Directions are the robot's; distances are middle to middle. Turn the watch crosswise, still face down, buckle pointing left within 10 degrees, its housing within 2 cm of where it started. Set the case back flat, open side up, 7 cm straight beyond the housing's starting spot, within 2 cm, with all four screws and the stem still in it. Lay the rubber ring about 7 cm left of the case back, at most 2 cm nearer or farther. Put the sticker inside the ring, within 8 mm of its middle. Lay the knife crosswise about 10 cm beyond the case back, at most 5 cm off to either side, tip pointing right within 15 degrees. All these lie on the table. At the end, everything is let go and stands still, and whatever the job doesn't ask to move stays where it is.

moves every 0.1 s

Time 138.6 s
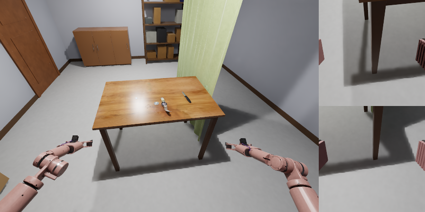C539 R616680379500567574600501499082e617624252 L386678381497566575600502502082e384624253 E500539

L498498498
R499501499 L494494497499499500500
R499502499 L483486486496495500500
L473478478493493500500
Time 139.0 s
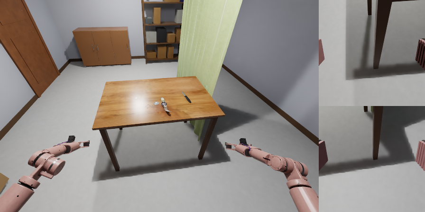C539 R616680379500567574600501499082e617624252 L382675376494570571600501508082e383623253 E500539

L466472470491491499500
L460468466490489499500
L459466465490489498500
L459465465490489498500
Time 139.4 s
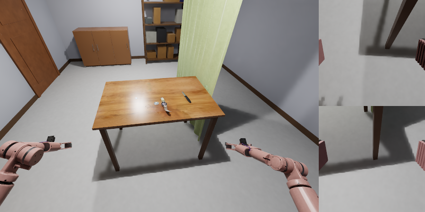C539 R616680379500567574600501499082e617624252 L367665362487581558598501521082e377622253 E500539

L458465465491489498500
L458465466491489497500
L458465466491488496500
L457464466491488496500
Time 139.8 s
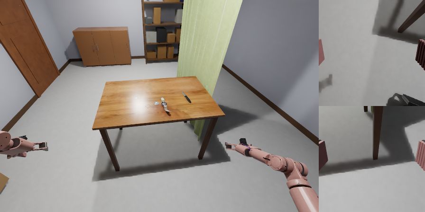C539 R616680379500567574600501499082e617624252 L350653345483590541593501537082e368618261 E500539

L457464466491489496500
L457464466492489496500
L457465465492488495500
L457465465492488494500
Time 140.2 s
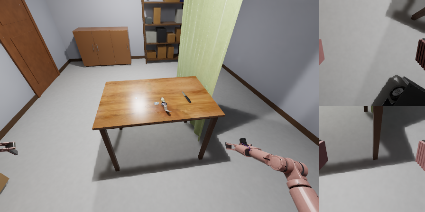C539 R616680379500567574600501499082e617624252 L333639328485596524585500553082e356609270 E500539

L463469470493490495500
L468473474494491496500
L479482485497494498500
L488489494e484488493
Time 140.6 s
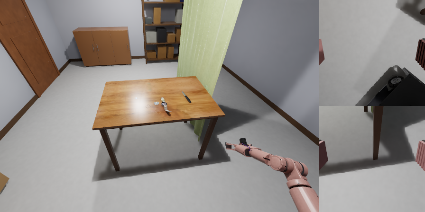C539 R616680379500567574600501499082e617624252 L320629318490599513578499563082e347599275 E500539

L495495497e488493491
L497498498
L498498501
L498498501
L499498501
L499498501
L499498500
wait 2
B505499496
B510498492
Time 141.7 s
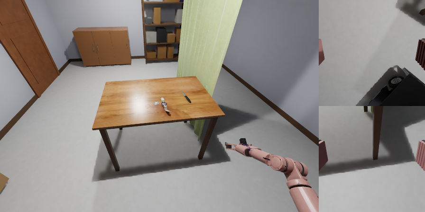C539 R616680379500567574600501499082e617624252 L319628317489598514578500563082e345598273 E500539

B515497488
B518496486
B519495485
B519495484
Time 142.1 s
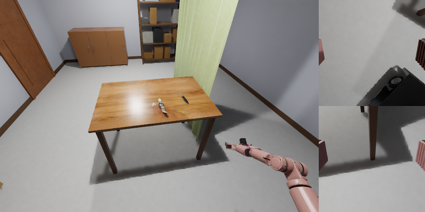C539 R617682381501567574600501498082e617626253 L320630320489598514578500562082e344600276 E500539

B519495484
B519495484
B519495483
B519495483
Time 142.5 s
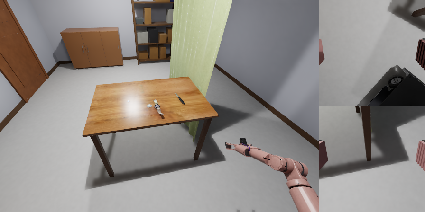C539 R615683382501567574600501498082e615628255 L318632322489598514578500563082e342601277 E500539

B519495483
B519495484
B519495484
B519495484
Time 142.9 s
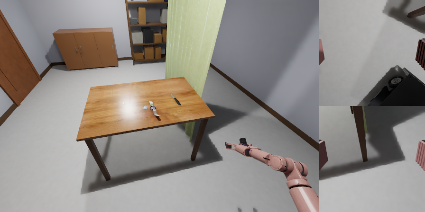C539 R619681383501567574600501498082e619626255 L321630322489598514578500562082e346599278 E500539

B519496483
B519496483
B519496483
B519495484
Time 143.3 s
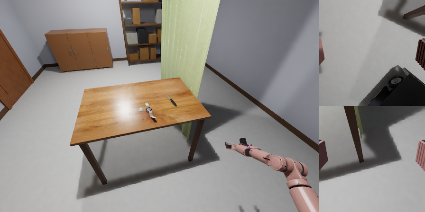C539 R617680379501567574600501498082e617624252 L319628319489598514578500563082e344597274 E500539

B519495484
B519495484
B519495484
B519495484
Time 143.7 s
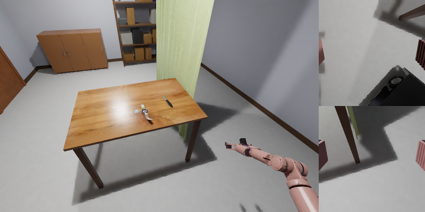C539 R615684380501567574600501498082e615628252 L317632319489598514578500563082e342602275 E500539

B519495483
B519496483
B519496483
B519496483
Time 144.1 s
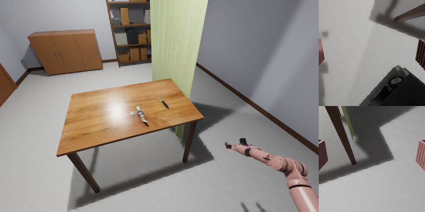C540 R614683381501567574600501498082e615628254 L317632321489598514578500563082e342601276 E500539

B519495484
B519495484
B519495484
B519495484
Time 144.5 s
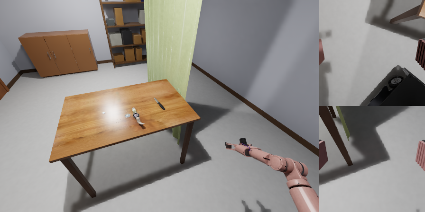C539 R618684380501567574600501498082e619629252 L321633319489598514578500563082e346602275 E500539

B519496483
B519496483
B519496483
B519495484
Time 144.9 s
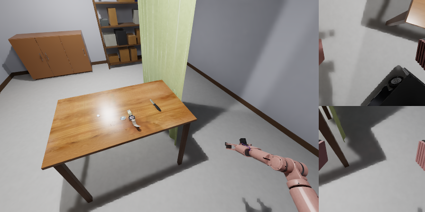C539 R615681383501567574600501498082e615626255 L318630321489598514578500563082e343599277 E500539

B519495484
B519495484
B519495484
B519496484
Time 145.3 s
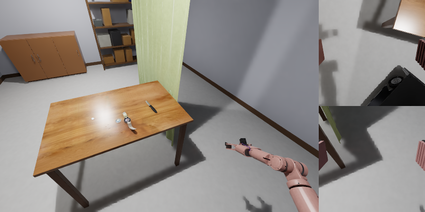C539 R617683383501567574600501498082e618628255 L320631321489598514578500563082e345601277 E500539

B519496483
B519496483
B519495483
B519495484
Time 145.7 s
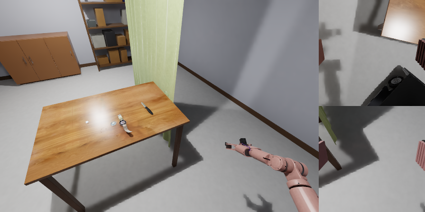C540 R616685378501567574600501497082e615630250 L318634320490598514579500562082e342603275 E500539

B519495484
B519496484
B519496484
B519496483
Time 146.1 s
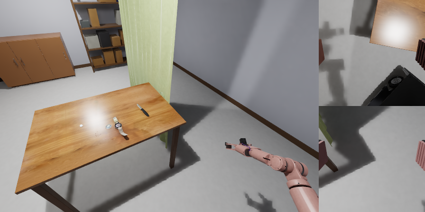C539 R615681379501567574600501498082e615626251 L318630320490598514578500562082e342599275 E500539

B519496484
B519495483
B519495483
B519495483
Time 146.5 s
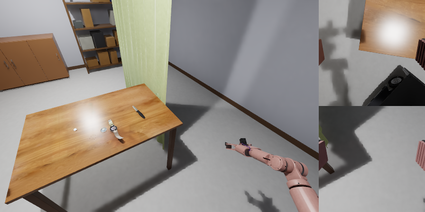C539 R615681380501567574600501499082e616626252 L318630318489598514578500563082e343599274 E500539

B519496483
B519496484
B519496484
B519496484
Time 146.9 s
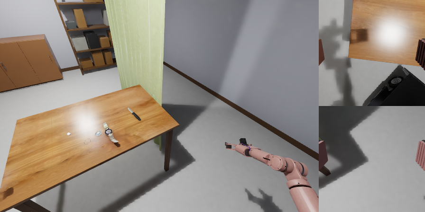C540 R620683384501567574600501498082e620627256 L323631325490598514578500562082e347601280 E500539

B519496484
B519496483
B519495483
B520495484
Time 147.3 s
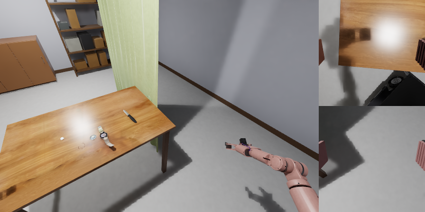C539 R615680384501567574600501499082e616625256 L318629322489598514578500563082e343598278 E500539

B520495484
B520496484
B519496484
B519496483
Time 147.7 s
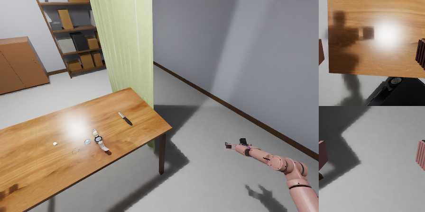C540 R614684381500567574600501499082e616628253 L318632319489598514578500563082e343602275 E500539

B519496483
B519496483
B519496484
B519496484
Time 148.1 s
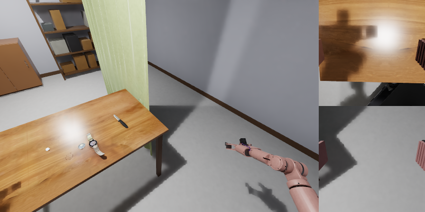C539 R618684387501567574600501499082e619628260 L321632326489598514578500563082e346602281 E500539

B519495484
B519495484
B519495483
B519496483
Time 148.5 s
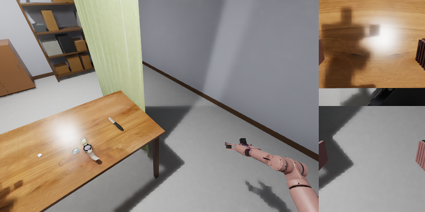C539 R616680379501567574600501499082e617625251 L319629317489598514578500563082e344598273 E500539

B519496483
B519496484
B519496484
B519496484
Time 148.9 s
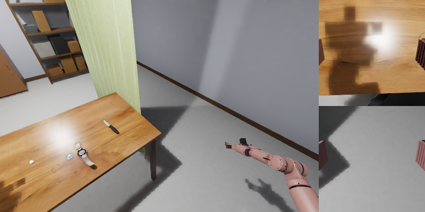C539 R618681383500567574600501499082e620626256 L321629319489598514577500563082e346599275 E500539

B520496484
B520496483
B520496483
B519496484
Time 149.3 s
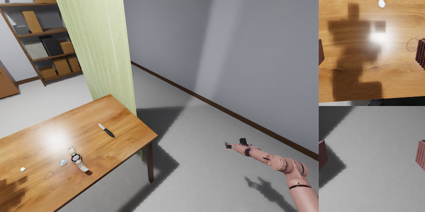C540 R613686375502567574600501497082e612630248 L315634320490598514579500561082e339604275 E500539

B519496483
B519496484
B519496484
B519496484
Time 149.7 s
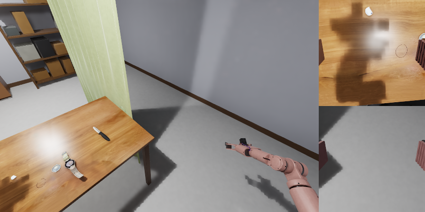C540 R615685381501567574600501498082e616629254 L318633321489598514578500563082e343603277 E500539

B519496483
B519496483
B519496483
B519496483
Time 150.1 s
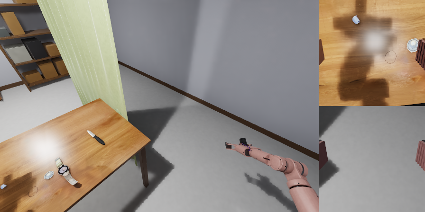C539 R617682381501567574600501498082e617627253 L319631320489598514578500563082e344600276 E500539

B519496484
B519496484
B519496484
B519496484
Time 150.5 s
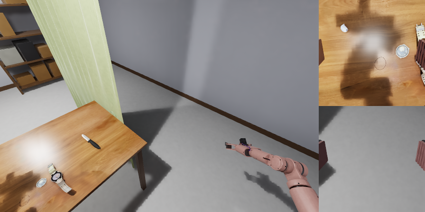C539 R615684380501567574600501499082e616629252 L318632318489598514578500563082e343602274 E500539

B520496483
B520496483
B520496483
B519495484
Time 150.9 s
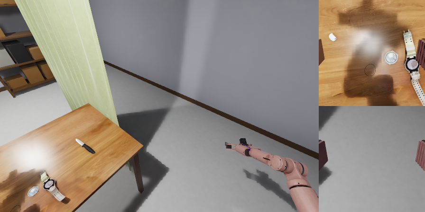C539 R617682382501567574600501498082e617626254 L319630322489598514578500562082e344600278 E500539

B519496484
B514497488
B509498492
B505499496
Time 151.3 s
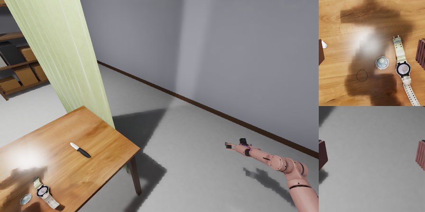C539 R614680383500567574600501499082e616625255 L318629319489598514577500563082e343598274 E500539

hold
hold
hold
E796547
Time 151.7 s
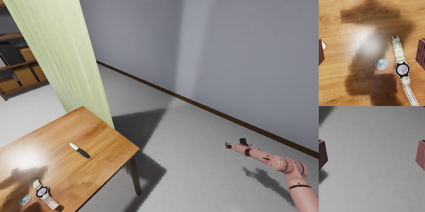C539 R614680383500567574600501499082e616625255 L318629318489598514577500563082e343598274 E500539

E796547
E754519
E683501
E612501
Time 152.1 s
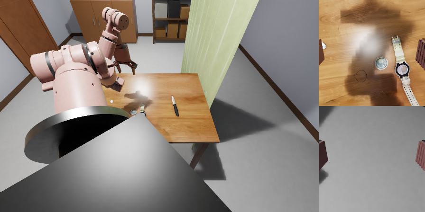C547 R688681239559567546561501421082e589626159 L455629433504598517598500478082e436599386 E552549

E540501
E506500
hold
hold
L500503499499498500473
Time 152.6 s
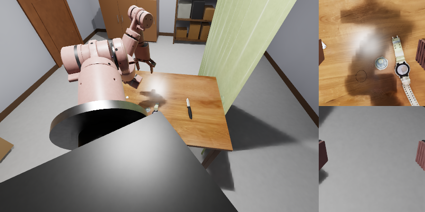C549 R685682210564567538550501414082e576627143 L479630433506598516594500466082e454600388 E559549

L500506498499496500473
L501520491498490501481
L502532484497483501500e494517483
L502544478495477500500e494523475
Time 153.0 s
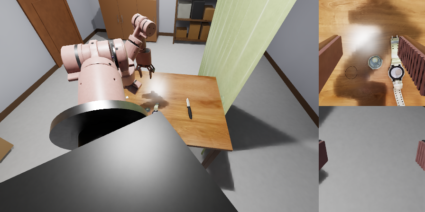C549 R685682210564567538550501414082e576627143 L479638430503599515598499482055e453604385 E559549

L500553474494474501500
L502556472494473500500
L503555472494472499500
L502555471494472499500
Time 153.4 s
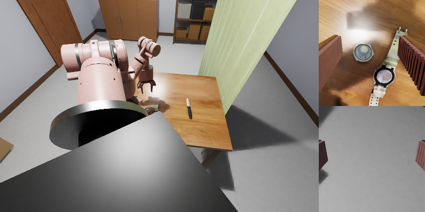C549 R685682210564567538550501414082e576627143 L480660419499600507597499524055e455615370 E559549

L502555471494472499500
L502547475495476498500
L502539479496481498500
L501524487498488499500
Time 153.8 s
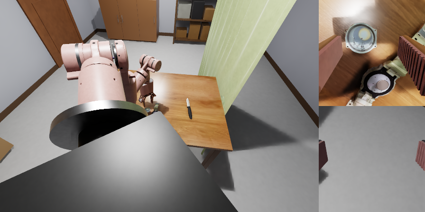C549 R685682210564567538550501414082e576627143 L481681408500600499581500558055e458622355 E559549

L500511493499494499500
L500504498
hold
hold
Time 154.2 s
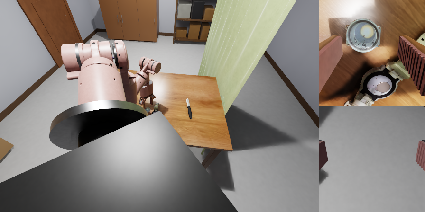C549 R685682210564567538550501414082e576627143 L481683407501600499579500561055e459623353 E559549

hold
L499501499
L498502499500501501500
L496506498
L495510497500502501500
L496514497
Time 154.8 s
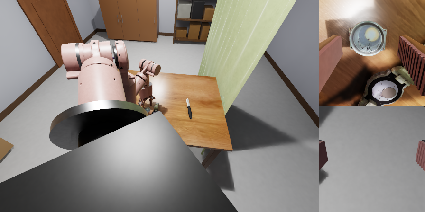C549 R685682210564567538550501414082e576627143 L480686407500600499580500560055e457623351 E559549

L498516498
L499514499
L499511499
L499507499
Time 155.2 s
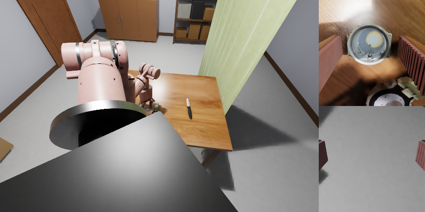C549 R685682210564567538550501414082e576627143 L479691407500600499580501560055e456623350 E559549

L500504499
hold
hold
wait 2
L500500500500501500495
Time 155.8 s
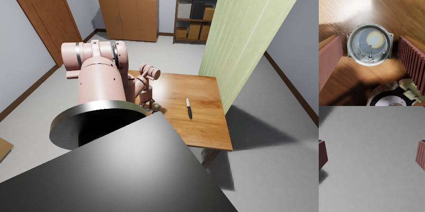C549 R685682210564567538550501414082e576627143 L479692406500600499580501560054e456623349 E559549

L500500500500501500495
L500500500500500500491
L500500500500500500491
L500500500500500500491
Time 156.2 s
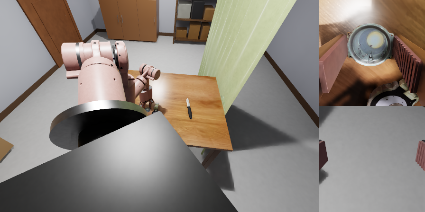C549 R685682210564567538550501414082e576627143 L479692406500600499580501559045e456623349 E559549

L500500500500500500492
L500500500500500500493
L500500500500500500495
L500500500500500500505
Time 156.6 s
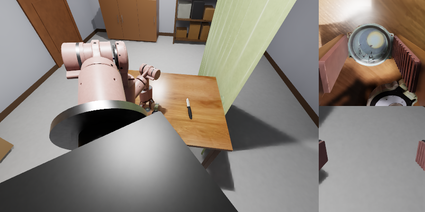C549 R685682210564567538550501414082e576627143 L480692406500600499580501559043e456623349 E559549

L500494500
L500488500
L500486501
L500490501
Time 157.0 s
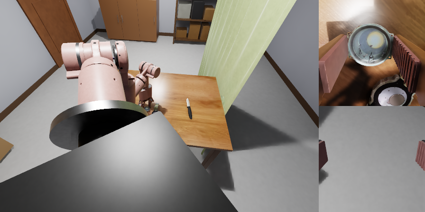C549 R685682210564567538550501414082e576627143 L479688406499600499581502559043e456623350 E559549

L501496501
hold
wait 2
L500500503
L500500506
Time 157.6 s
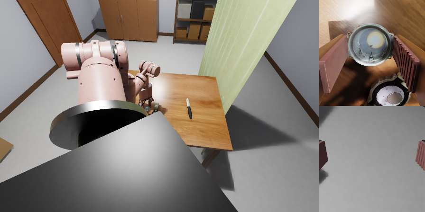C549 R685682210564567538550501414082e576627143 L479687406499600499581501559043e457623351 E559549

L501500517
L501500527
L501502530501500499500
L501505529
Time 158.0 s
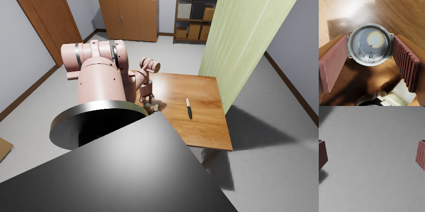C549 R685682210564567538550501414082e576627143 L479688417500600499580501559043e457621359 E559549

L500508518
L500511508
L500509502
L500505500
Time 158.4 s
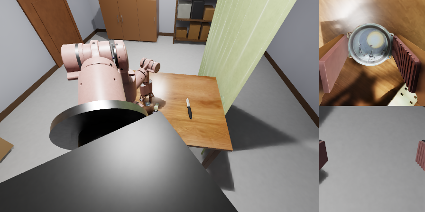C549 R685682210564567538550501414082e576627143 L479691421500600500580500560043e457619362 E559549

L500502500
hold
hold
hold
L500500500500500500531
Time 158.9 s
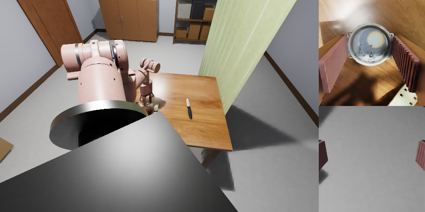C549 R685682210564567538550501414082e576627143 L479692421500600500580500560043e457619362 E559549

L500500500500500500531
L500500500500500500522
L500500500500500500505
L500493500
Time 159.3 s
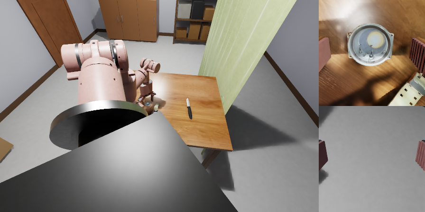C549 R685682210564567538550501414082e576627143 L479691421500600499580500560073e457619362 E559549

L500486499
L505479492500507500500
L510474485500513500500
L519481470500524500500
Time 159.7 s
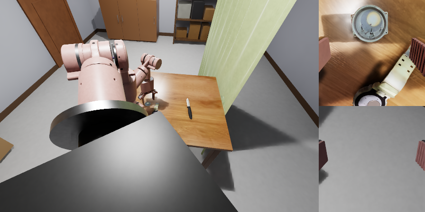C549 R685682210564567538550501414082e576627143 L483682416500600500589500546073e457620361 E559549

L526489458501534500500
L526496455500534500500
L524501458499531500500
L515504473500520500500
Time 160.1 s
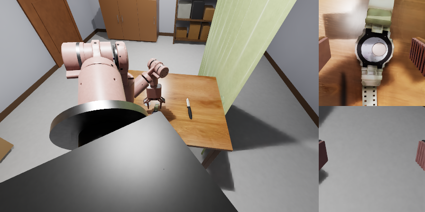C549 R685682210564567538550501414082e576627143 L493680400501600500600499504073e456622355 E559549

L507506486500510500500
L502505495500504500500
L500503499
hold
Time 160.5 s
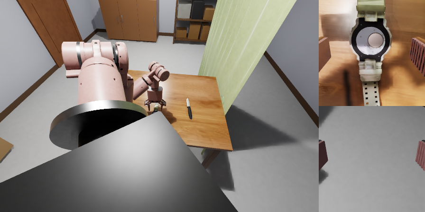C549 R685682210564567538550501414082e576627143 L494682397501600500600499496073e454623353 E559549

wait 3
L500501499
L500502499
L500506499
L501510498
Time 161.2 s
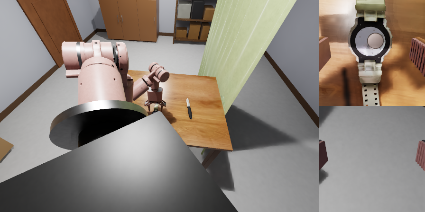C549 R685682210564567538550501414082e576627143 L495684397501600500600499496073e454623352 E559549

L500514498
L500516499
L500514499
L499512499
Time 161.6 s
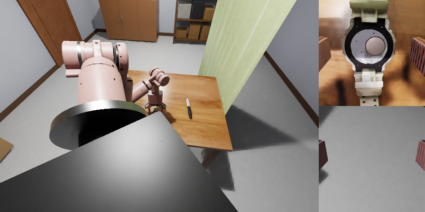C549 R685682210564567538550501414082e576627143 L495690396501600500600499496073e453623351 E559549

L499508499
L500504499
L500501500
hold
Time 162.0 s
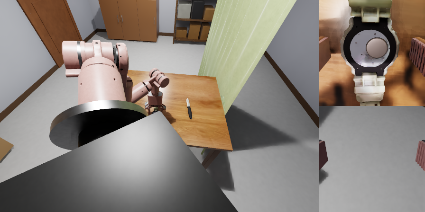C549 R685682210564567538550501414082e576627143 L495691396500600500600500496073e453624350 E559549

hold
hold
L500500500500501501466
L500500500499501501466
L501500500500500500475
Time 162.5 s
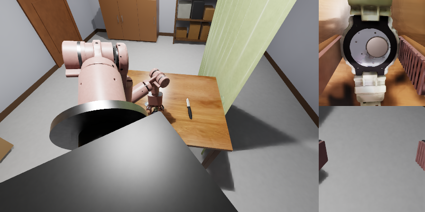C549 R685682210564567538550501414082e576627143 L494691396500600499600500495052e453624350 E559549

L500500500500500500488
L500501499500500500488
L500500500500500500488
L500497501
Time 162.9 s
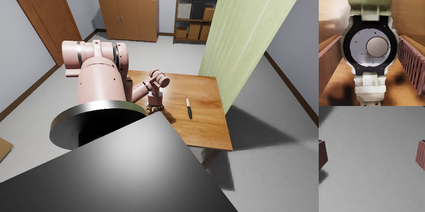C549 R685682210564567538550501414082e576627143 L494691396500600499600500495052e453624350 E559549

L500494501
L500489500
L500484500
L501485500
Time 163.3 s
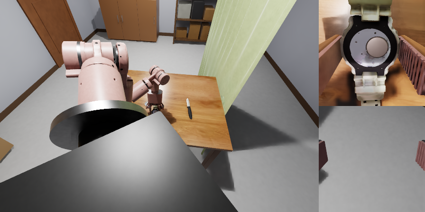C549 R685682210564567538550501414082e576627143 L494686396499600499600501495052e453623351 E559549

L501489500
L501494500
hold
hold
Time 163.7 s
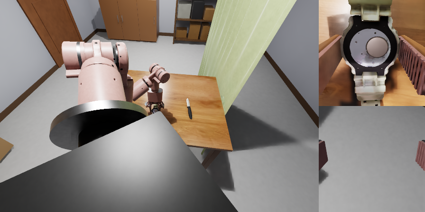C549 R685682210564567538550501414082e576627143 L494684396499600499600501495052e454623352 E559549

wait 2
L500501500500497500490
L500501500500493500490
L502500499500480500490
L503500499500468500490
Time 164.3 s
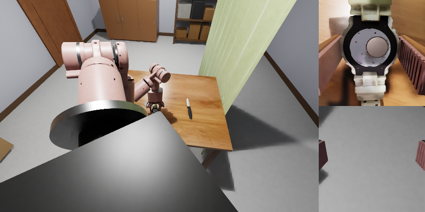C549 R685682210564567538550501414082e576627143 L494684396499600499599501517052e458624350 E559549

L505500498500459499490
L506500498500454499490
L506500497500454499490
L506501497500454500490
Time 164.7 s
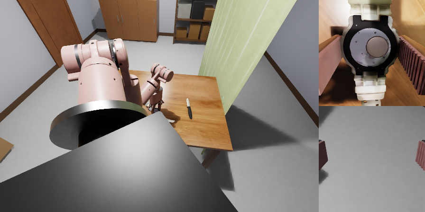C549 R685682210564567538550501414082e576627143 L496684395499600500565501576052e470624342 E559549

L506507498499462500490
L505511498500471499490
L502514498500484499490
L501516498499495500490
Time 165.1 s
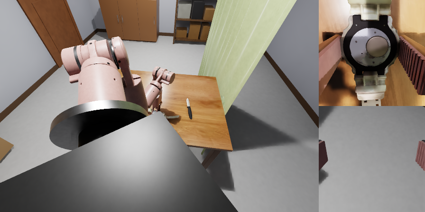C549 R685682210564567538550501414082e576627143 L497689395500600499534501594052e476624338 E559549

L500511500
L500505500
L500502500
hold
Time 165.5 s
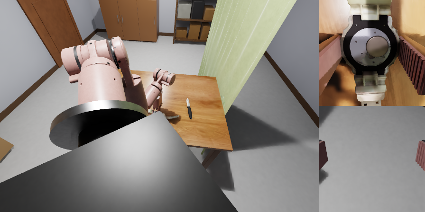C549 R685682210564567538550501414082e576627143 L498691395500600499534501594052e476624337 E559549

hold
hold
L500500500500500500514
L500500500500500500514
L500500499500500500512
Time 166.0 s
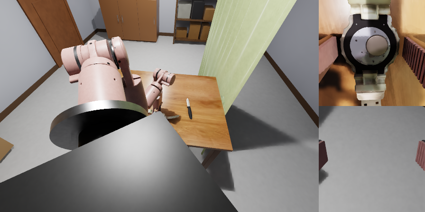C549 R685682210564567538550501414082e576627143 L498691395500600499534501594064e476624337 E559549

hold
L500495500
L500489500
L503478501501501500500
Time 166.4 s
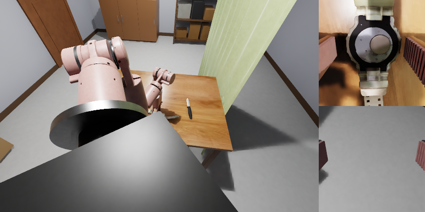C549 R685682210564567538550501414082e576627143 L497688394500600499533501594065e477623338 E559549

L506469502501503500500
L522466504500513499500
L536465506500521499500
L550473508501528499500
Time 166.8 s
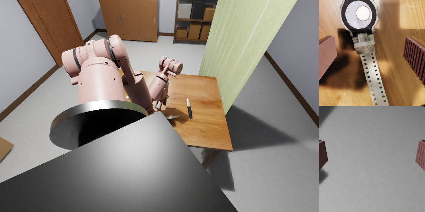C549 R685682210564567538550501414082e576627143 L508674396500600499554501584065e484620346 E559549

L558482509501534500500
L561490509500536500500
L561496510500536500500
L560498510501536500500
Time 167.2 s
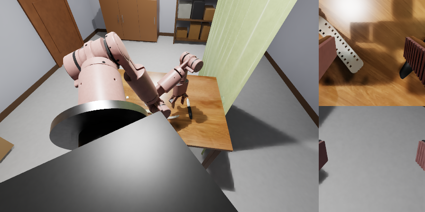C549 R685682210564567538550501414082e576627143 L534671399500600499590501544065e493613358 E559549

L560498509501535500500
L552499508500530500500
L544499508500526500500
L527501505500516500500
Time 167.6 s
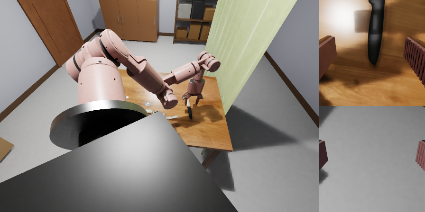C549 R685682210564567538550501414082e576627143 L554671402500600499600500504065e503604367 E559549

L513503502501507500500
L505504501
L501503500
hold
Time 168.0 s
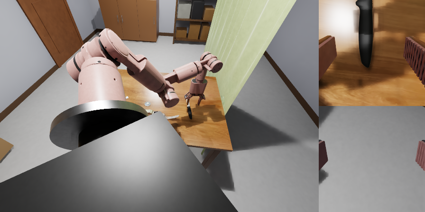C549 R685682210564567538550501414082e576627143 L556672403500600500600500500065e504602368 E559549

hold
hold
hold
L500501500500500500481
L500502501500500499481
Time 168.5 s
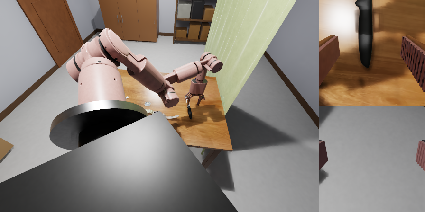C549 R685682210564567538550501414082e576627143 L557673403500600500600500499053e504602368 E559549

L498506502499499499486
L496511504
L496515504500498501500
L496518504
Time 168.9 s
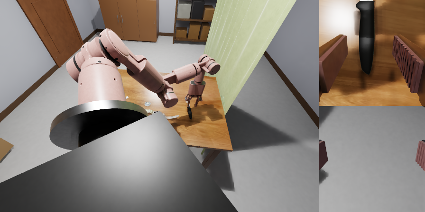C549 R685682210564567538550501414082e576627143 L556678404501600499600499501045e503602369 E559549

L498519503
L499519501
L499519500
L499519499
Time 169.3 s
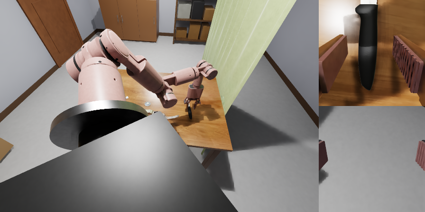C549 R685682210564567538550501414082e576627143 L555685405500600499600500502045e502603369 E559549

L499516499
L499513500
L499508500
L500504500
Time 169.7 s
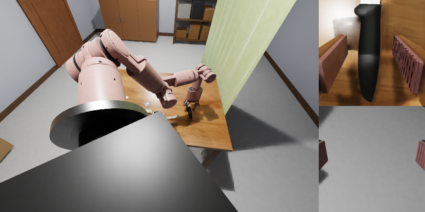C549 R685682210564567538550501414082e576627143 L555690405500600499600500502045e502603369 E559549

hold
hold
hold
hold
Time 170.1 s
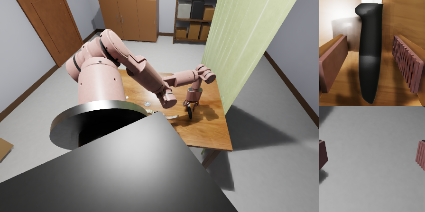C549 R685682210564567538550501414082e576627143 L555691405500600499600500502045e502603369 E559549

L500500500500500500464
L500500500500500500464
L500500500500500499475
L500500500500500500488
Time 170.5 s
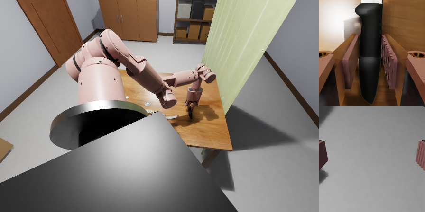C549 R685682210564567538550501414082e576627143 L555690405500600499600500502022e502603369 E559549

L499500500500500500488
L500500500500500500488
L500498500
L500494500
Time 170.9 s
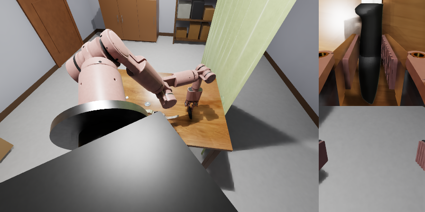C549 R685682210564567538550501414082e576627143 L555690405500600499600500502022e502603369 E559549

L500489500
L500485500
L501486500
L501489500
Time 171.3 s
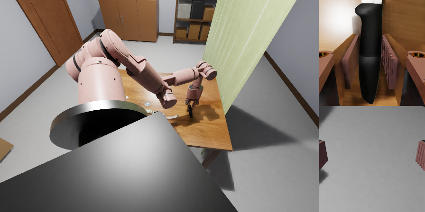C549 R685682210564567538550501414082e576627143 L555685404500600499600500501022e502603369 E559549

L500495500
hold
hold
hold
L497500502500502500490
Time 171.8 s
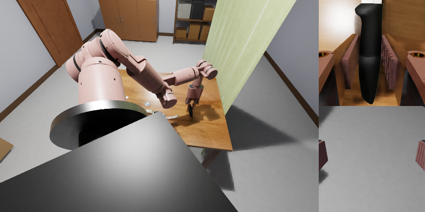C549 R685682210564567538550501414082e576627143 L555684405500600499600500501022e501604369 E559549

L495500504500505500490
L482500512500519500490
L471500518500531500490
L460501524500538500490
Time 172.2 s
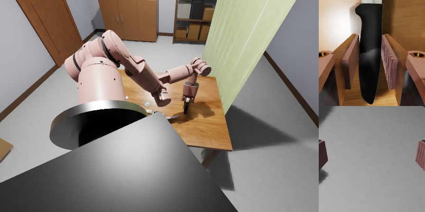C549 R685682210564567538550501414082e576627143 L547683410501600499594499466022e494605374 E559549

L455501528500543500490
L453501530501545501490
L453501529501545501490
L453501529500545500490
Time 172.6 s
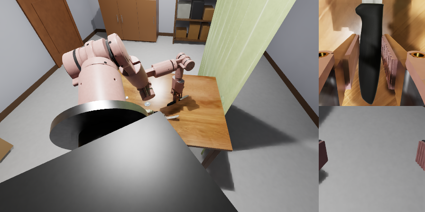C549 R685682210564567538550501414082e576627143 L530683421500600499558499418022e478605383 E559549

L453500530500545500490
L453500530501544501490
L453501529501544501490
L461506523501536501490
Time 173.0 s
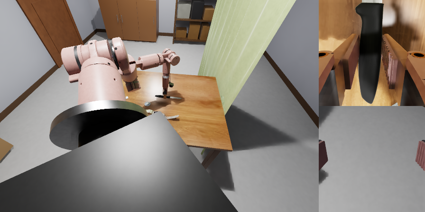C549 R685682210564567538550501414082e576627143 L510684434500600499485499401022e461598392 E559549

L469510518500527501490
L483513510500515500490
L493513505500504500490
L498510500
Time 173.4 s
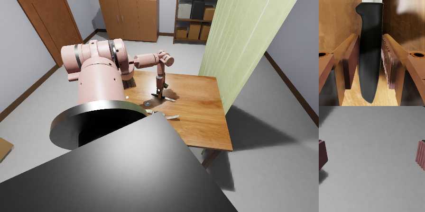C549 R685682210564567538550501414082e576627143 L502689438500600499467499406022e457596394 E559549

L500505500
L500502500
hold
hold
hold
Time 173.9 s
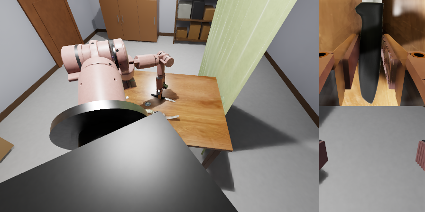C549 R685682210564567538550501414082e576627143 L502690438499600499466499406022e458596394 E559549

L500500500500500500535
L500500500500500500535
L500500500500500500527
L500500500500500500508
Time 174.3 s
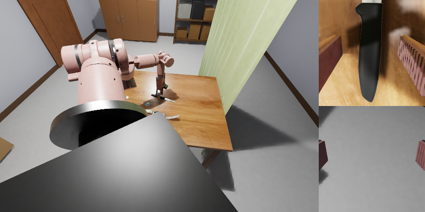C549 R685682210564567538550501414082e576627143 L503690438499600499466499406055e458596394 E559549

L500495500
L500490499
L495485496500494500500
L490483493500487500500
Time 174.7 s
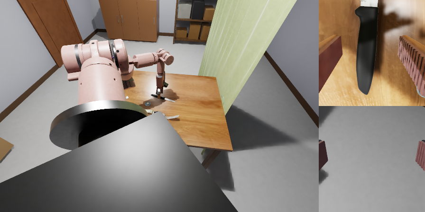C549 R685682210564567538550501414082e576627143 L502685437500600499472499404055e455597393 E559549

L479489485501476500500
L470496479501466500500
L464501475500461500500
L463501474500458500500
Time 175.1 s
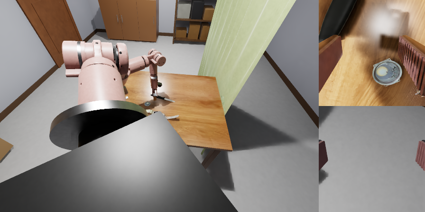C549 R685682210564567538550501414082e576627143 L490682428500600500525500403055e444604384 E559549

L468502476500464500500
L474502480500471500500
L484504488499482500500
L492506494499492500500
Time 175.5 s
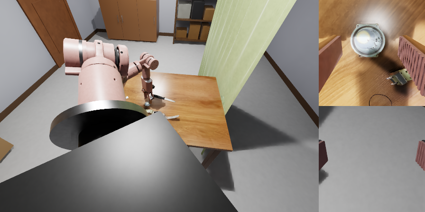C549 R685682210564567538550501414082e576627143 L480684421500600499557499418055e439610374 E559549

L497505498500497500500
L499503499
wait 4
L500501500
L499503500
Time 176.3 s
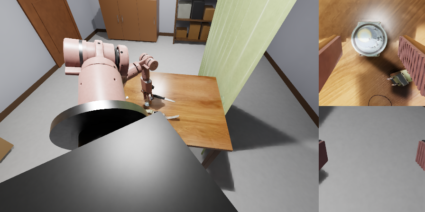C549 R685682210564567538550501414082e576627143 L480685421500600499559500419055e439610373 E559549

L499508501
L499512500
L499514499
L500514500
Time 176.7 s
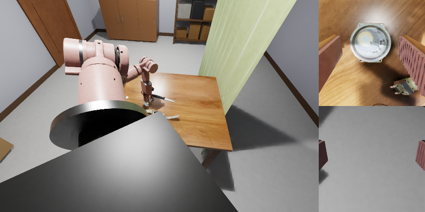C549 R685682210564567538550501414082e576627143 L480690421500600500559500420055e439611372 E559549

L500509500
L500504499
L500502500
hold
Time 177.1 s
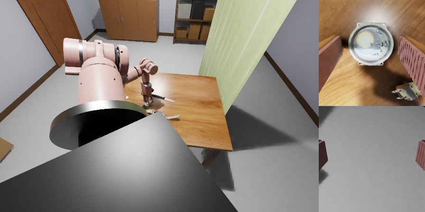C549 R685682210564567538550501414082e576627143 L479692421500600499560500420055e439611372 E559549

hold
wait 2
L500500500500500499495
L500500500500500499495
L500500500500500500491
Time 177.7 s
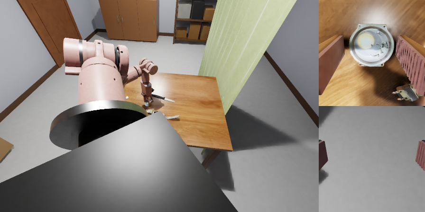C549 R685682210564567538550501414082e576627143 L479692421500600500559499419050e439611372 E559549

L500500499500500500491
L500500500500500500491
L500500500500500500492
L500500500500500500493
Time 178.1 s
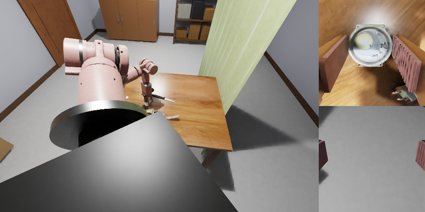C549 R685682210564567538550501414082e576627143 L480691421500600500559499419043e439611372 E559549

L500500500500500500495
L500500500500500500495
L500494500500500500505
L500488500
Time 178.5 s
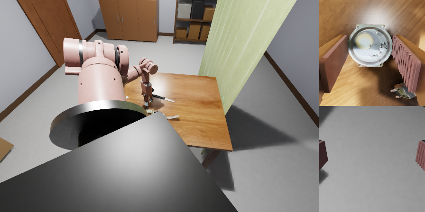C549 R685682210564567538550501414082e576627143 L480690421500600499559499419043e439611372 E559549

L500487500
L500490500
L500496500
hold
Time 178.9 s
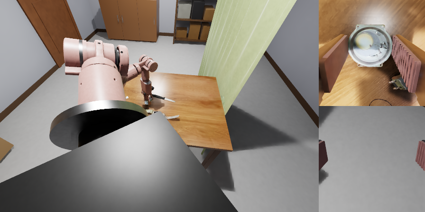C549 R685682210564567538550501414082e576627143 L480687421500600499559499419043e438611372 E559549

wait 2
L503500499
L505500498
L515500494
L525500491
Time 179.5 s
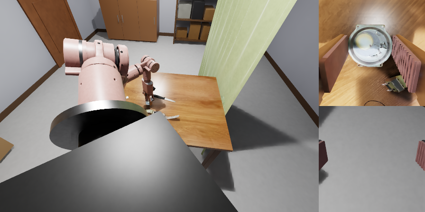C549 R685682210564567538550501414082e576627143 L482687420500600499559500420043e440611373 E559549

L533500487
L537500485
L534503487
L528506489
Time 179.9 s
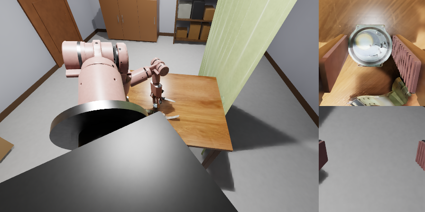C549 R685682210564567538550501414082e576627143 L497688414500600499559500419043e449614373 E559549

L516509493
L508511497
L502509499
L501505500
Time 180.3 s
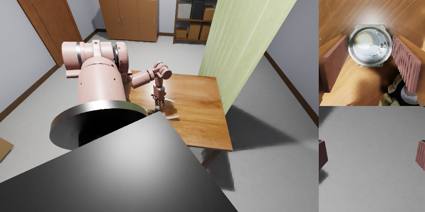C549 R685682210564567538550501414082e576627143 L500691413500600499559499419043e451615372 E559549

L500502500
hold
hold
hold
L500500500500500500514
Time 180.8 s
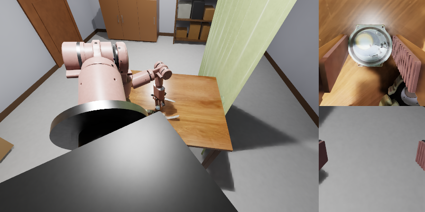C549 R685682210564567538550501414082e576627143 L500691413500600499559499419043e451615372 E559549

L500500500500500500512
L500500500500500500508
hold
L500493500
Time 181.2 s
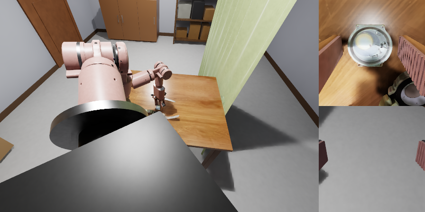C549 R685682210564567538550501414082e576627143 L500691412500600499559499419054e451615372 E559549

L499486500
L490481497501498500500
L481479495500495500500
L463487490500490500500
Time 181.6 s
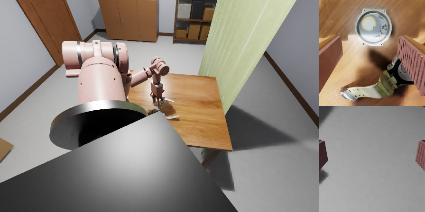C549 R685682210564567538550501414082e576627143 L497684411500600499562499421054e449615371 E559549

L450494486500486500500
L441499482500484501500
L439501482500484501500
L445502484500486500500
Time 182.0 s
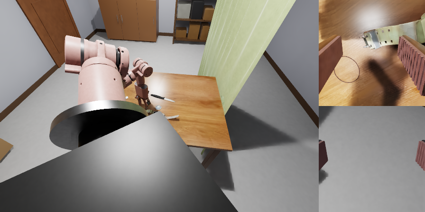C549 R685682210564567538550501414082e576627143 L471682404500600500579500439054e433616357 E559549

L452502486500487500500
L469504491500492500500
L485505496500496500500
L494504498
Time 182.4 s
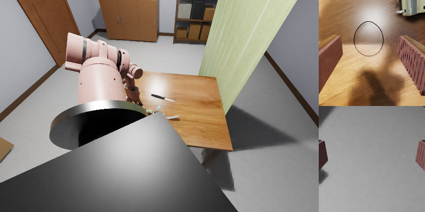C549 R685682210564567538550501414082e576627143 L460684401500600500585500447054e426615349 E559549

L498503499
hold
hold
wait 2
L500502500
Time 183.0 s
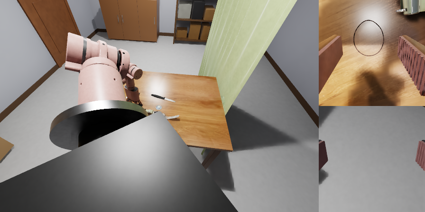C549 R685682210564567538550501414082e576627143 L460684401500600500585500448054e426615348 E559549

L500503500
L499508500
L499512500499500500500
L499514499
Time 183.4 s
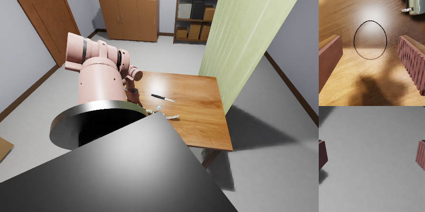C549 R685682210564567538550501414082e576627143 L459688401500600500585499448054e426616348 E559549

L500514500
L500510499
L500505499
hold
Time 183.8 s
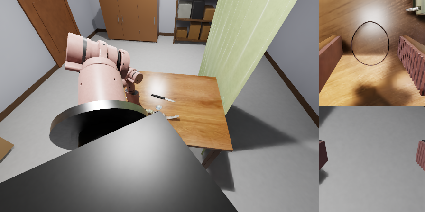C549 R685682210564567538550501414082e576627143 L459692401500600499585499448054e426616347 E559549

hold
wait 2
L500500500500500500495
L500500500500500500495
L500500500500500500491
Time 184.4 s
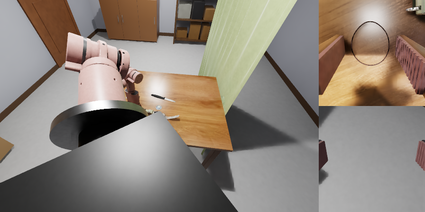C549 R685682210564567538550501414082e576627143 L459692401500600499585499448049e426616347 E559549

L500500500500500500491
L500500500500500500491
L500500500500500500491
L500500500500500500491
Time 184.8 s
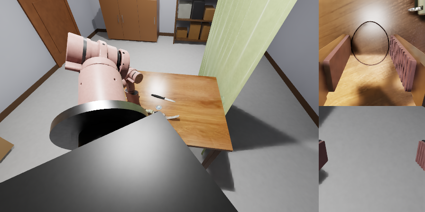C549 R685682210564567538550501414082e576627143 L459691401500600500585500448038e426616347 E559549

L500500500500500500491
L500500500500500500492
L500500500500500500494
hold
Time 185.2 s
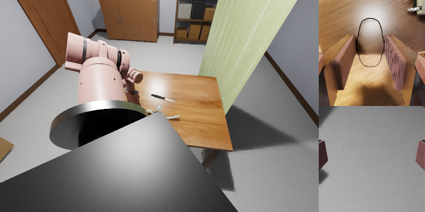C549 R685682210564567538550501414082e576627143 L459691401500600500585500448029e426616347 E559549

L500498500
hold
hold
L500494500
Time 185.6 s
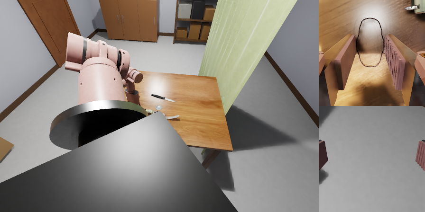C549 R685682210564567538550501414082e576627143 L459691401500600499585500448029e426616347 E559549

L500488500
L500486501
L500490501
L501496501
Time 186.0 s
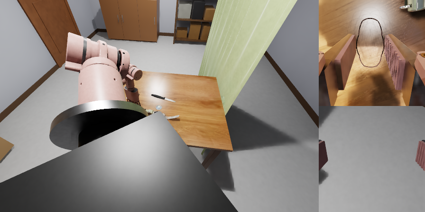C549 R685682210564567538550501414082e576627143 L459686401500600499585499447029e426615348 E559549

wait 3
L500499500
L500498500
L503496502
L505494504
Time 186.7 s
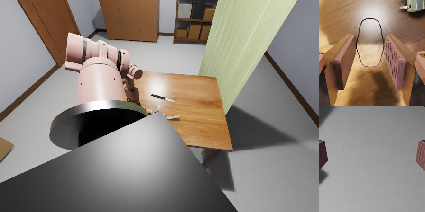C549 R685682210564567538550501414082e576627143 L459685401500600499585500448029e427615349 E559549

L513496510
L519499514
L524499517
L526499519
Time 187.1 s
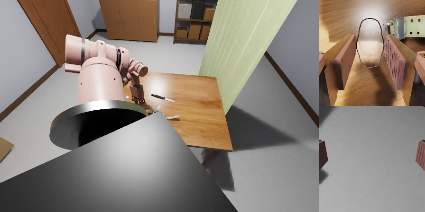C549 R685682210564567538550501414082e576627143 L468684407500600499585499448029e432616357 E559549

L527499520
L527500519
L526501518
L525502518
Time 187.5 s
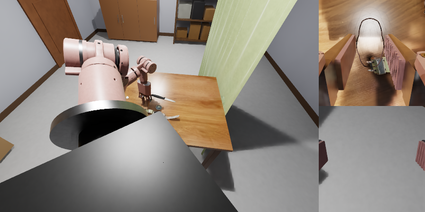C549 R685682210564567538550501414082e576627143 L478685414500600499585499448029e440615365 E559549

L520506514
L514511510
L506513505
L502513502
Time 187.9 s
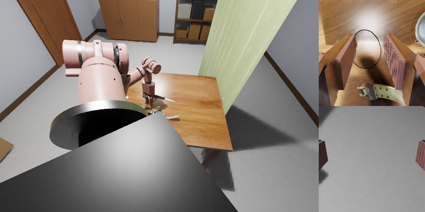C549 R685682210564567538550501414082e576627143 L483689418500600499585500448029e445615369 E559549

L501509500
L500505499
hold
hold
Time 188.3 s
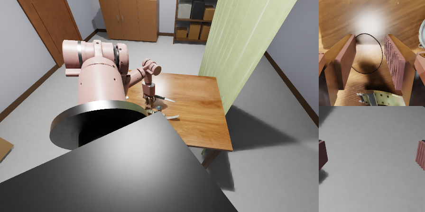C549 R685682210564567538550501414082e576627143 L483691418500600499585500448029e445615368 E559549

hold
hold
L500499500500500500526
L500499500500500500526
L500500500500500501517
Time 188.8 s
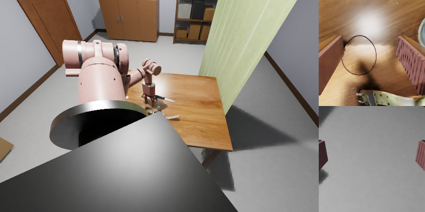C549 R685682210564567538550501414082e576627143 L483691418500600499585500448053e445615368 E559549

hold
L500495500
L500490500
L499484499
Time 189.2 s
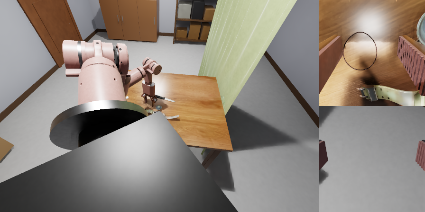C549 R685682210564567538550501414082e576627143 L483688418499600499585500447054e445615369 E559549

L497480498
L495485498501499500500
L494492497
L495498497
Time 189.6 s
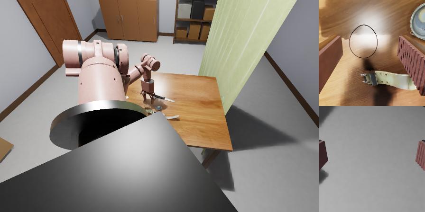C549 R685682210564567538550501414082e576627143 L482683417500600500585500448054e444615368 E559549

L498501499500499500500
L499503500
L500505500
L500504500
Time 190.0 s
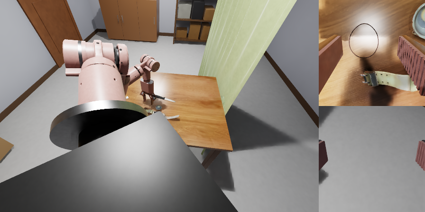C549 R685682210564567538550501414082e576627143 L482684417500600500586500449054e443615368 E559549

L500503500
L500501500
L499500499
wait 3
L499501500500502500500
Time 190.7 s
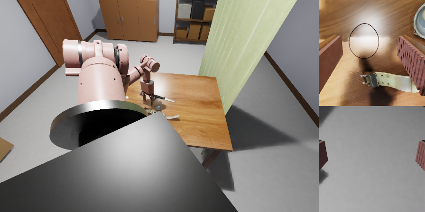C549 R685682210564567538550501414082e576627143 L481684417500600500586500449054e443615368 E559549

L498501500500504500500
L496506500499507500500
L495512500499510499500
L495515500500506500500
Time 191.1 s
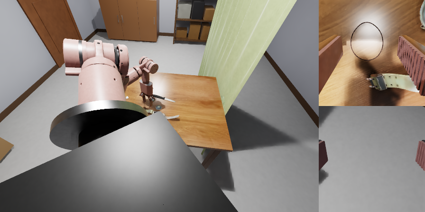C549 R685682210564567538550501414082e576627143 L480688417501600499580499440054e441614367 E559549

L496516500500502500500
L499511499
L499505499
L500502500
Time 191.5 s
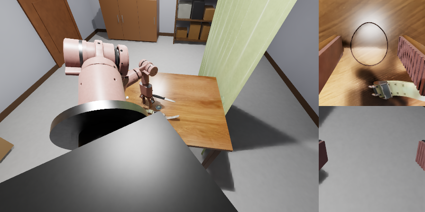C549 R685682210564567538550501414082e576627143 L479691417501600499580499439054e440615367 E559549

hold
hold
hold
L500500500500501500495
L500500500500501500495
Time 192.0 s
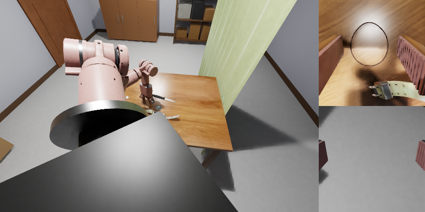C549 R685682210564567538550501414082e576627143 L479692417501600499579499439052e440615367 E559549

L500500500500500500491
L500500500500500500491
L500500500500500500491
L500500500500500500491
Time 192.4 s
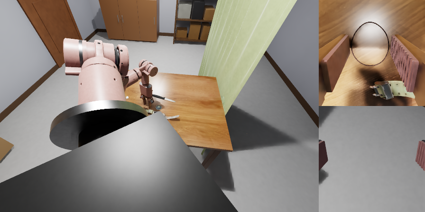C549 R685682210564567538550501414082e576627143 L479691417501600499579499439040e440615367 E559549

L500500500500500500491
L500500500500500500491
L500500500500500500493
L500501500500500500495
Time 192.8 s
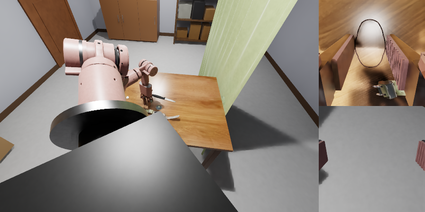C549 R685682210564567538550501414082e576627143 L479691418500600500579500439032e440615367 E559549

hold
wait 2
L501494499
L500488499
L500486500
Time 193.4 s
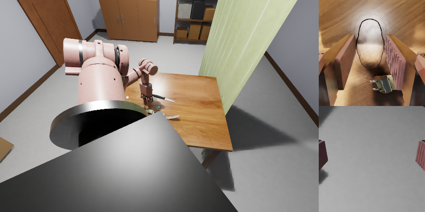C549 R685682210564567538550501413082e576627143 L479689417501600499579499438029e440614367 E559549

L500490500
L501496501
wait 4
L501500500
L503500501
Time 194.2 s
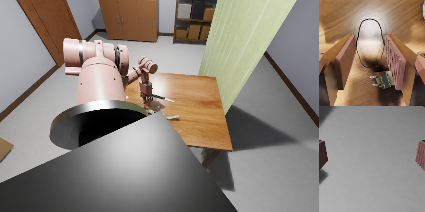C549 R685682210564567538550501414082e576627143 L479687417500600499579499439029e440614368 E559549

L508502503
L513503505
L511507504
L506510503
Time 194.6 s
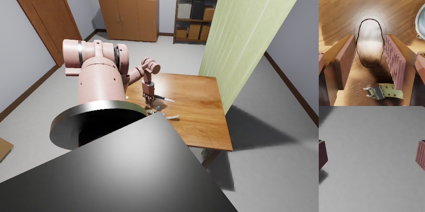C549 R685682210564567538550501414082e576627143 L483689418500600499579499439029e443614369 E559549

L502508501
L501505500
hold
hold
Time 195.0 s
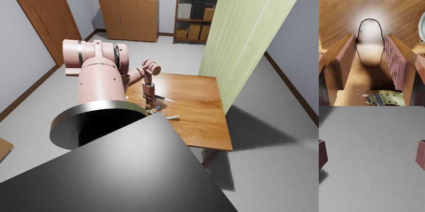C549 R685682210564567538550501414082e576627143 L483691419500600499579499439029e443614369 E559549

hold
hold
L500499500500500501518
L500499500500500501518
L500500500500500500513
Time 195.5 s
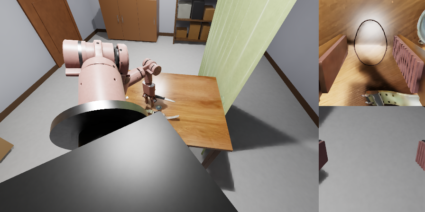C549 R685682210564567538550501414082e576627143 L484691419500600499579500439046e444614370 E559549

L500499500
L499491500
L499484500
L488481505500504500500
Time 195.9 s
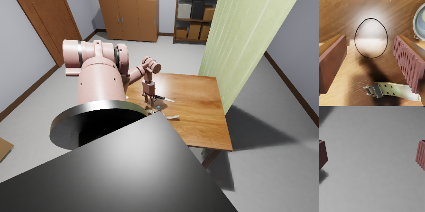C549 R685682210564567538550501414082e576627143 L483688418500600499579500438047e444614370 E559549

L476479510500508500500
L458486517501512500500
L446495522501515501500
L438499524500516501500
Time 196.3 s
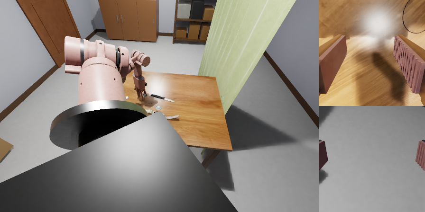C549 R685682210564567538550501414082e576627143 L465682426501600500564499423047e431607373 E559549

L437499524500516501500
L442499522500514501500
L449500519500513501500
L467502512500508501500
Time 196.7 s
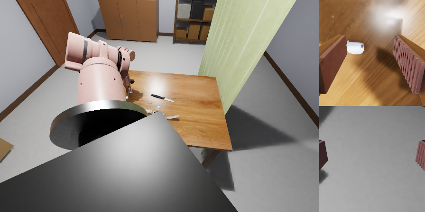C549 R685682210564567538550501414082e576627143 L443682435500600500546500411047e422599375 E559549

L483505506500503501500
L494505502
L499503500
hold
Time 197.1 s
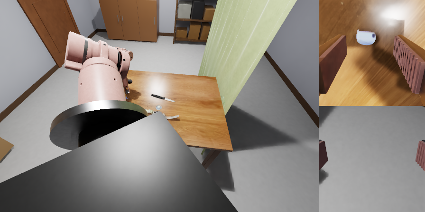C549 R685682210564567538550501414082e576627143 L440684436499600500545500410047e421598375 E559549

hold
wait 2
L499501501500502499493
L499502502500503499493
L498508502500503500494
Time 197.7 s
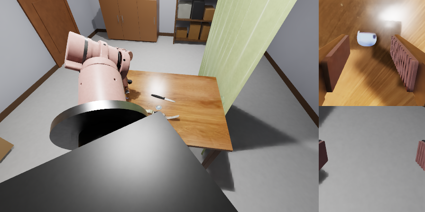C549 R685682210564567538550501414082e576627143 L440685437500600500542500409041e421598375 E559549

L498513503500504500500
L499514501
L500514500
L501510499
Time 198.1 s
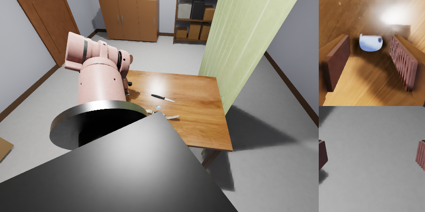C549 R685682210564567538550501414082e576627143 L439690437500600500539500408040e422599376 E559549

L500505499
hold
hold
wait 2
L500500500500500500495
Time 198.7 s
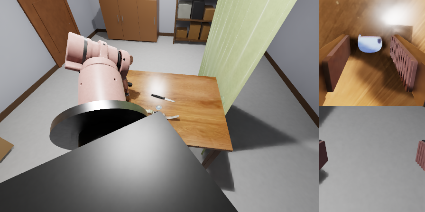C549 R685682210564567538550501414082e576627143 L439691437500600500539500408040e422599376 E559549

L500500500500500500495
L500500500500500500491
L500500500500500500491
L501500500500500500491
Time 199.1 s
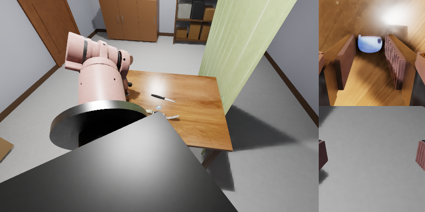C549 R685682210564567538550501414082e576627143 L439691437500600500539500408029e422599376 E559549

L500500500500500500491
L500500500500500500492
L500500500500500500495
hold
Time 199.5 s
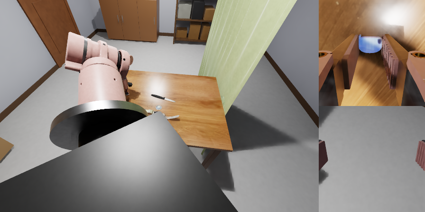C549 R685682210564567538550501414082e576627143 L439691437500600500539500408023e422599376 E559549

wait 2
L500494500500500500506
L500488500
L500486501
L500490501
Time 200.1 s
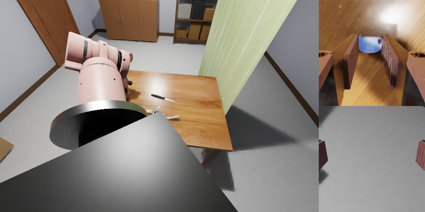C549 R685682210564567538550501414082e576627143 L440687437500600500539500408023e422598376 E559549

L500496500
hold
hold
hold
L503500499
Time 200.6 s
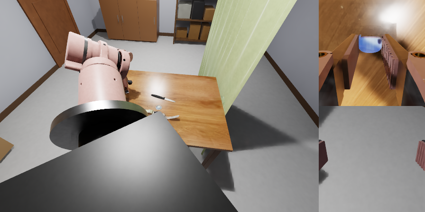C549 R685682210564567538550501414082e576627143 L440686437500600500539500408023e421598376 E559549

L507500497
L522500491
L536500485
L549501479
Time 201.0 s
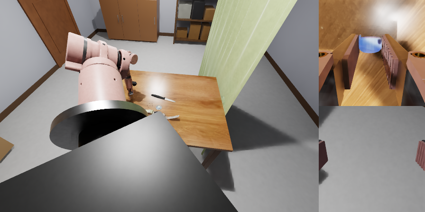C549 R685682210564567538550501414082e576627143 L451686432500600500539500408022e424601374 E559549

L556501476
L559500475
L559500476
L550503480
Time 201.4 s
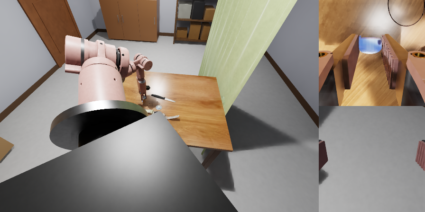C549 R685682210564567538550501414082e576627143 L474686423500600500539500408022e433607373 E559549

L541505483
L524508489
L511510495
L503508499
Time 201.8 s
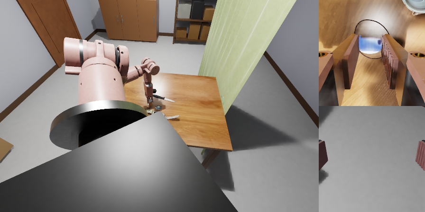C549 R685682210564567538550501414082e576627143 L483689419500600500539500408022e438610373 E559549

L501505500
L501502500
hold
hold
hold
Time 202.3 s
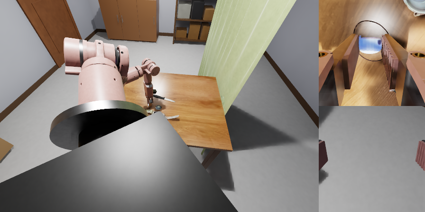C549 R685682210564567538550501414082e576627143 L483690419500600500539500408022e438610373 E559549

L500500500499500500540
L500499500499500500540
L500500499500500500540
L500500500500500500529
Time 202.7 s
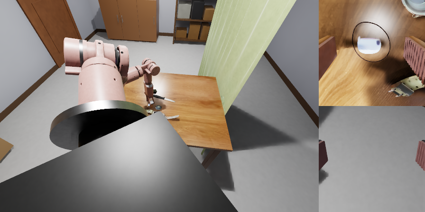C549 R685682210564567538550501414082e576627143 L483690419500600499539499408069e438610373 E559549

L500494500500500500516
L500489500500500500507
L500477500
L500466501
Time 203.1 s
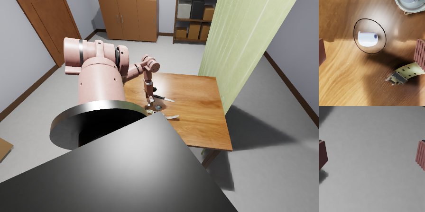C549 R685682210564567538550501414082e576627143 L483683418500600499539499408080e438609374 E559549

L504460503501494498500
L507457504502489496500
L513456507504479494500
L518455509506471492500
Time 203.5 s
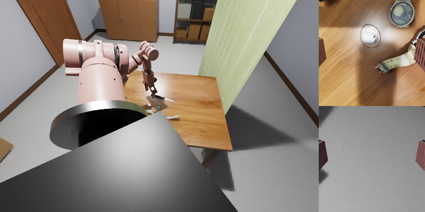C549 R685682210564567538550501414082e576627143 L486667420504600502555500417080e440608377 E559549

L521455509507468491500
L522456510508466492500
L520463509508470494500
L518468507508476495500
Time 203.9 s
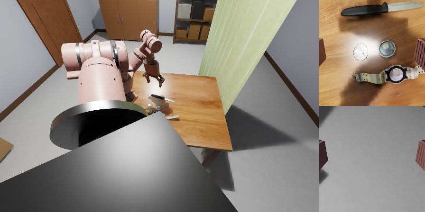C549 R685682210564567538550501414082e576627143 L494648424509598520590500457080e452611377 E559549

L511480504505486497500
L506491502502494499500
L502497501
hold
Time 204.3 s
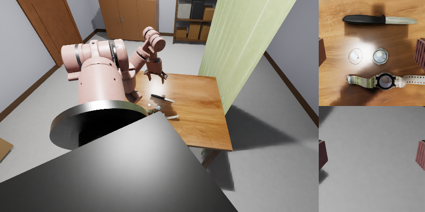C549 R685682210564567538550501414082e576627143 L497644425509597524594500466080e457610378 E559549

hold
hold
hold
hold
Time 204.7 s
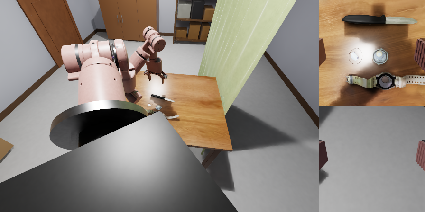C549 R685682210564567538550501414082e576627143 L497644425509597524594500466080e457610378 E559549

hold
hold
hold
hold
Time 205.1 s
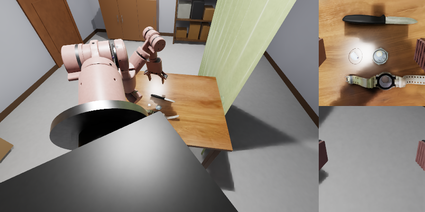C549 R685682210564567538550501414082e576627143 L497644425509597524594500466080e457610378 E559549

hold
hold
hold
hold
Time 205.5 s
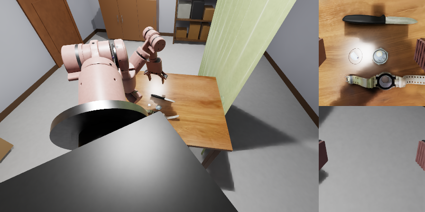C549 R685682210564567538550501414082e576627143 L497644425509597524594500466080e457610378 E559549

done
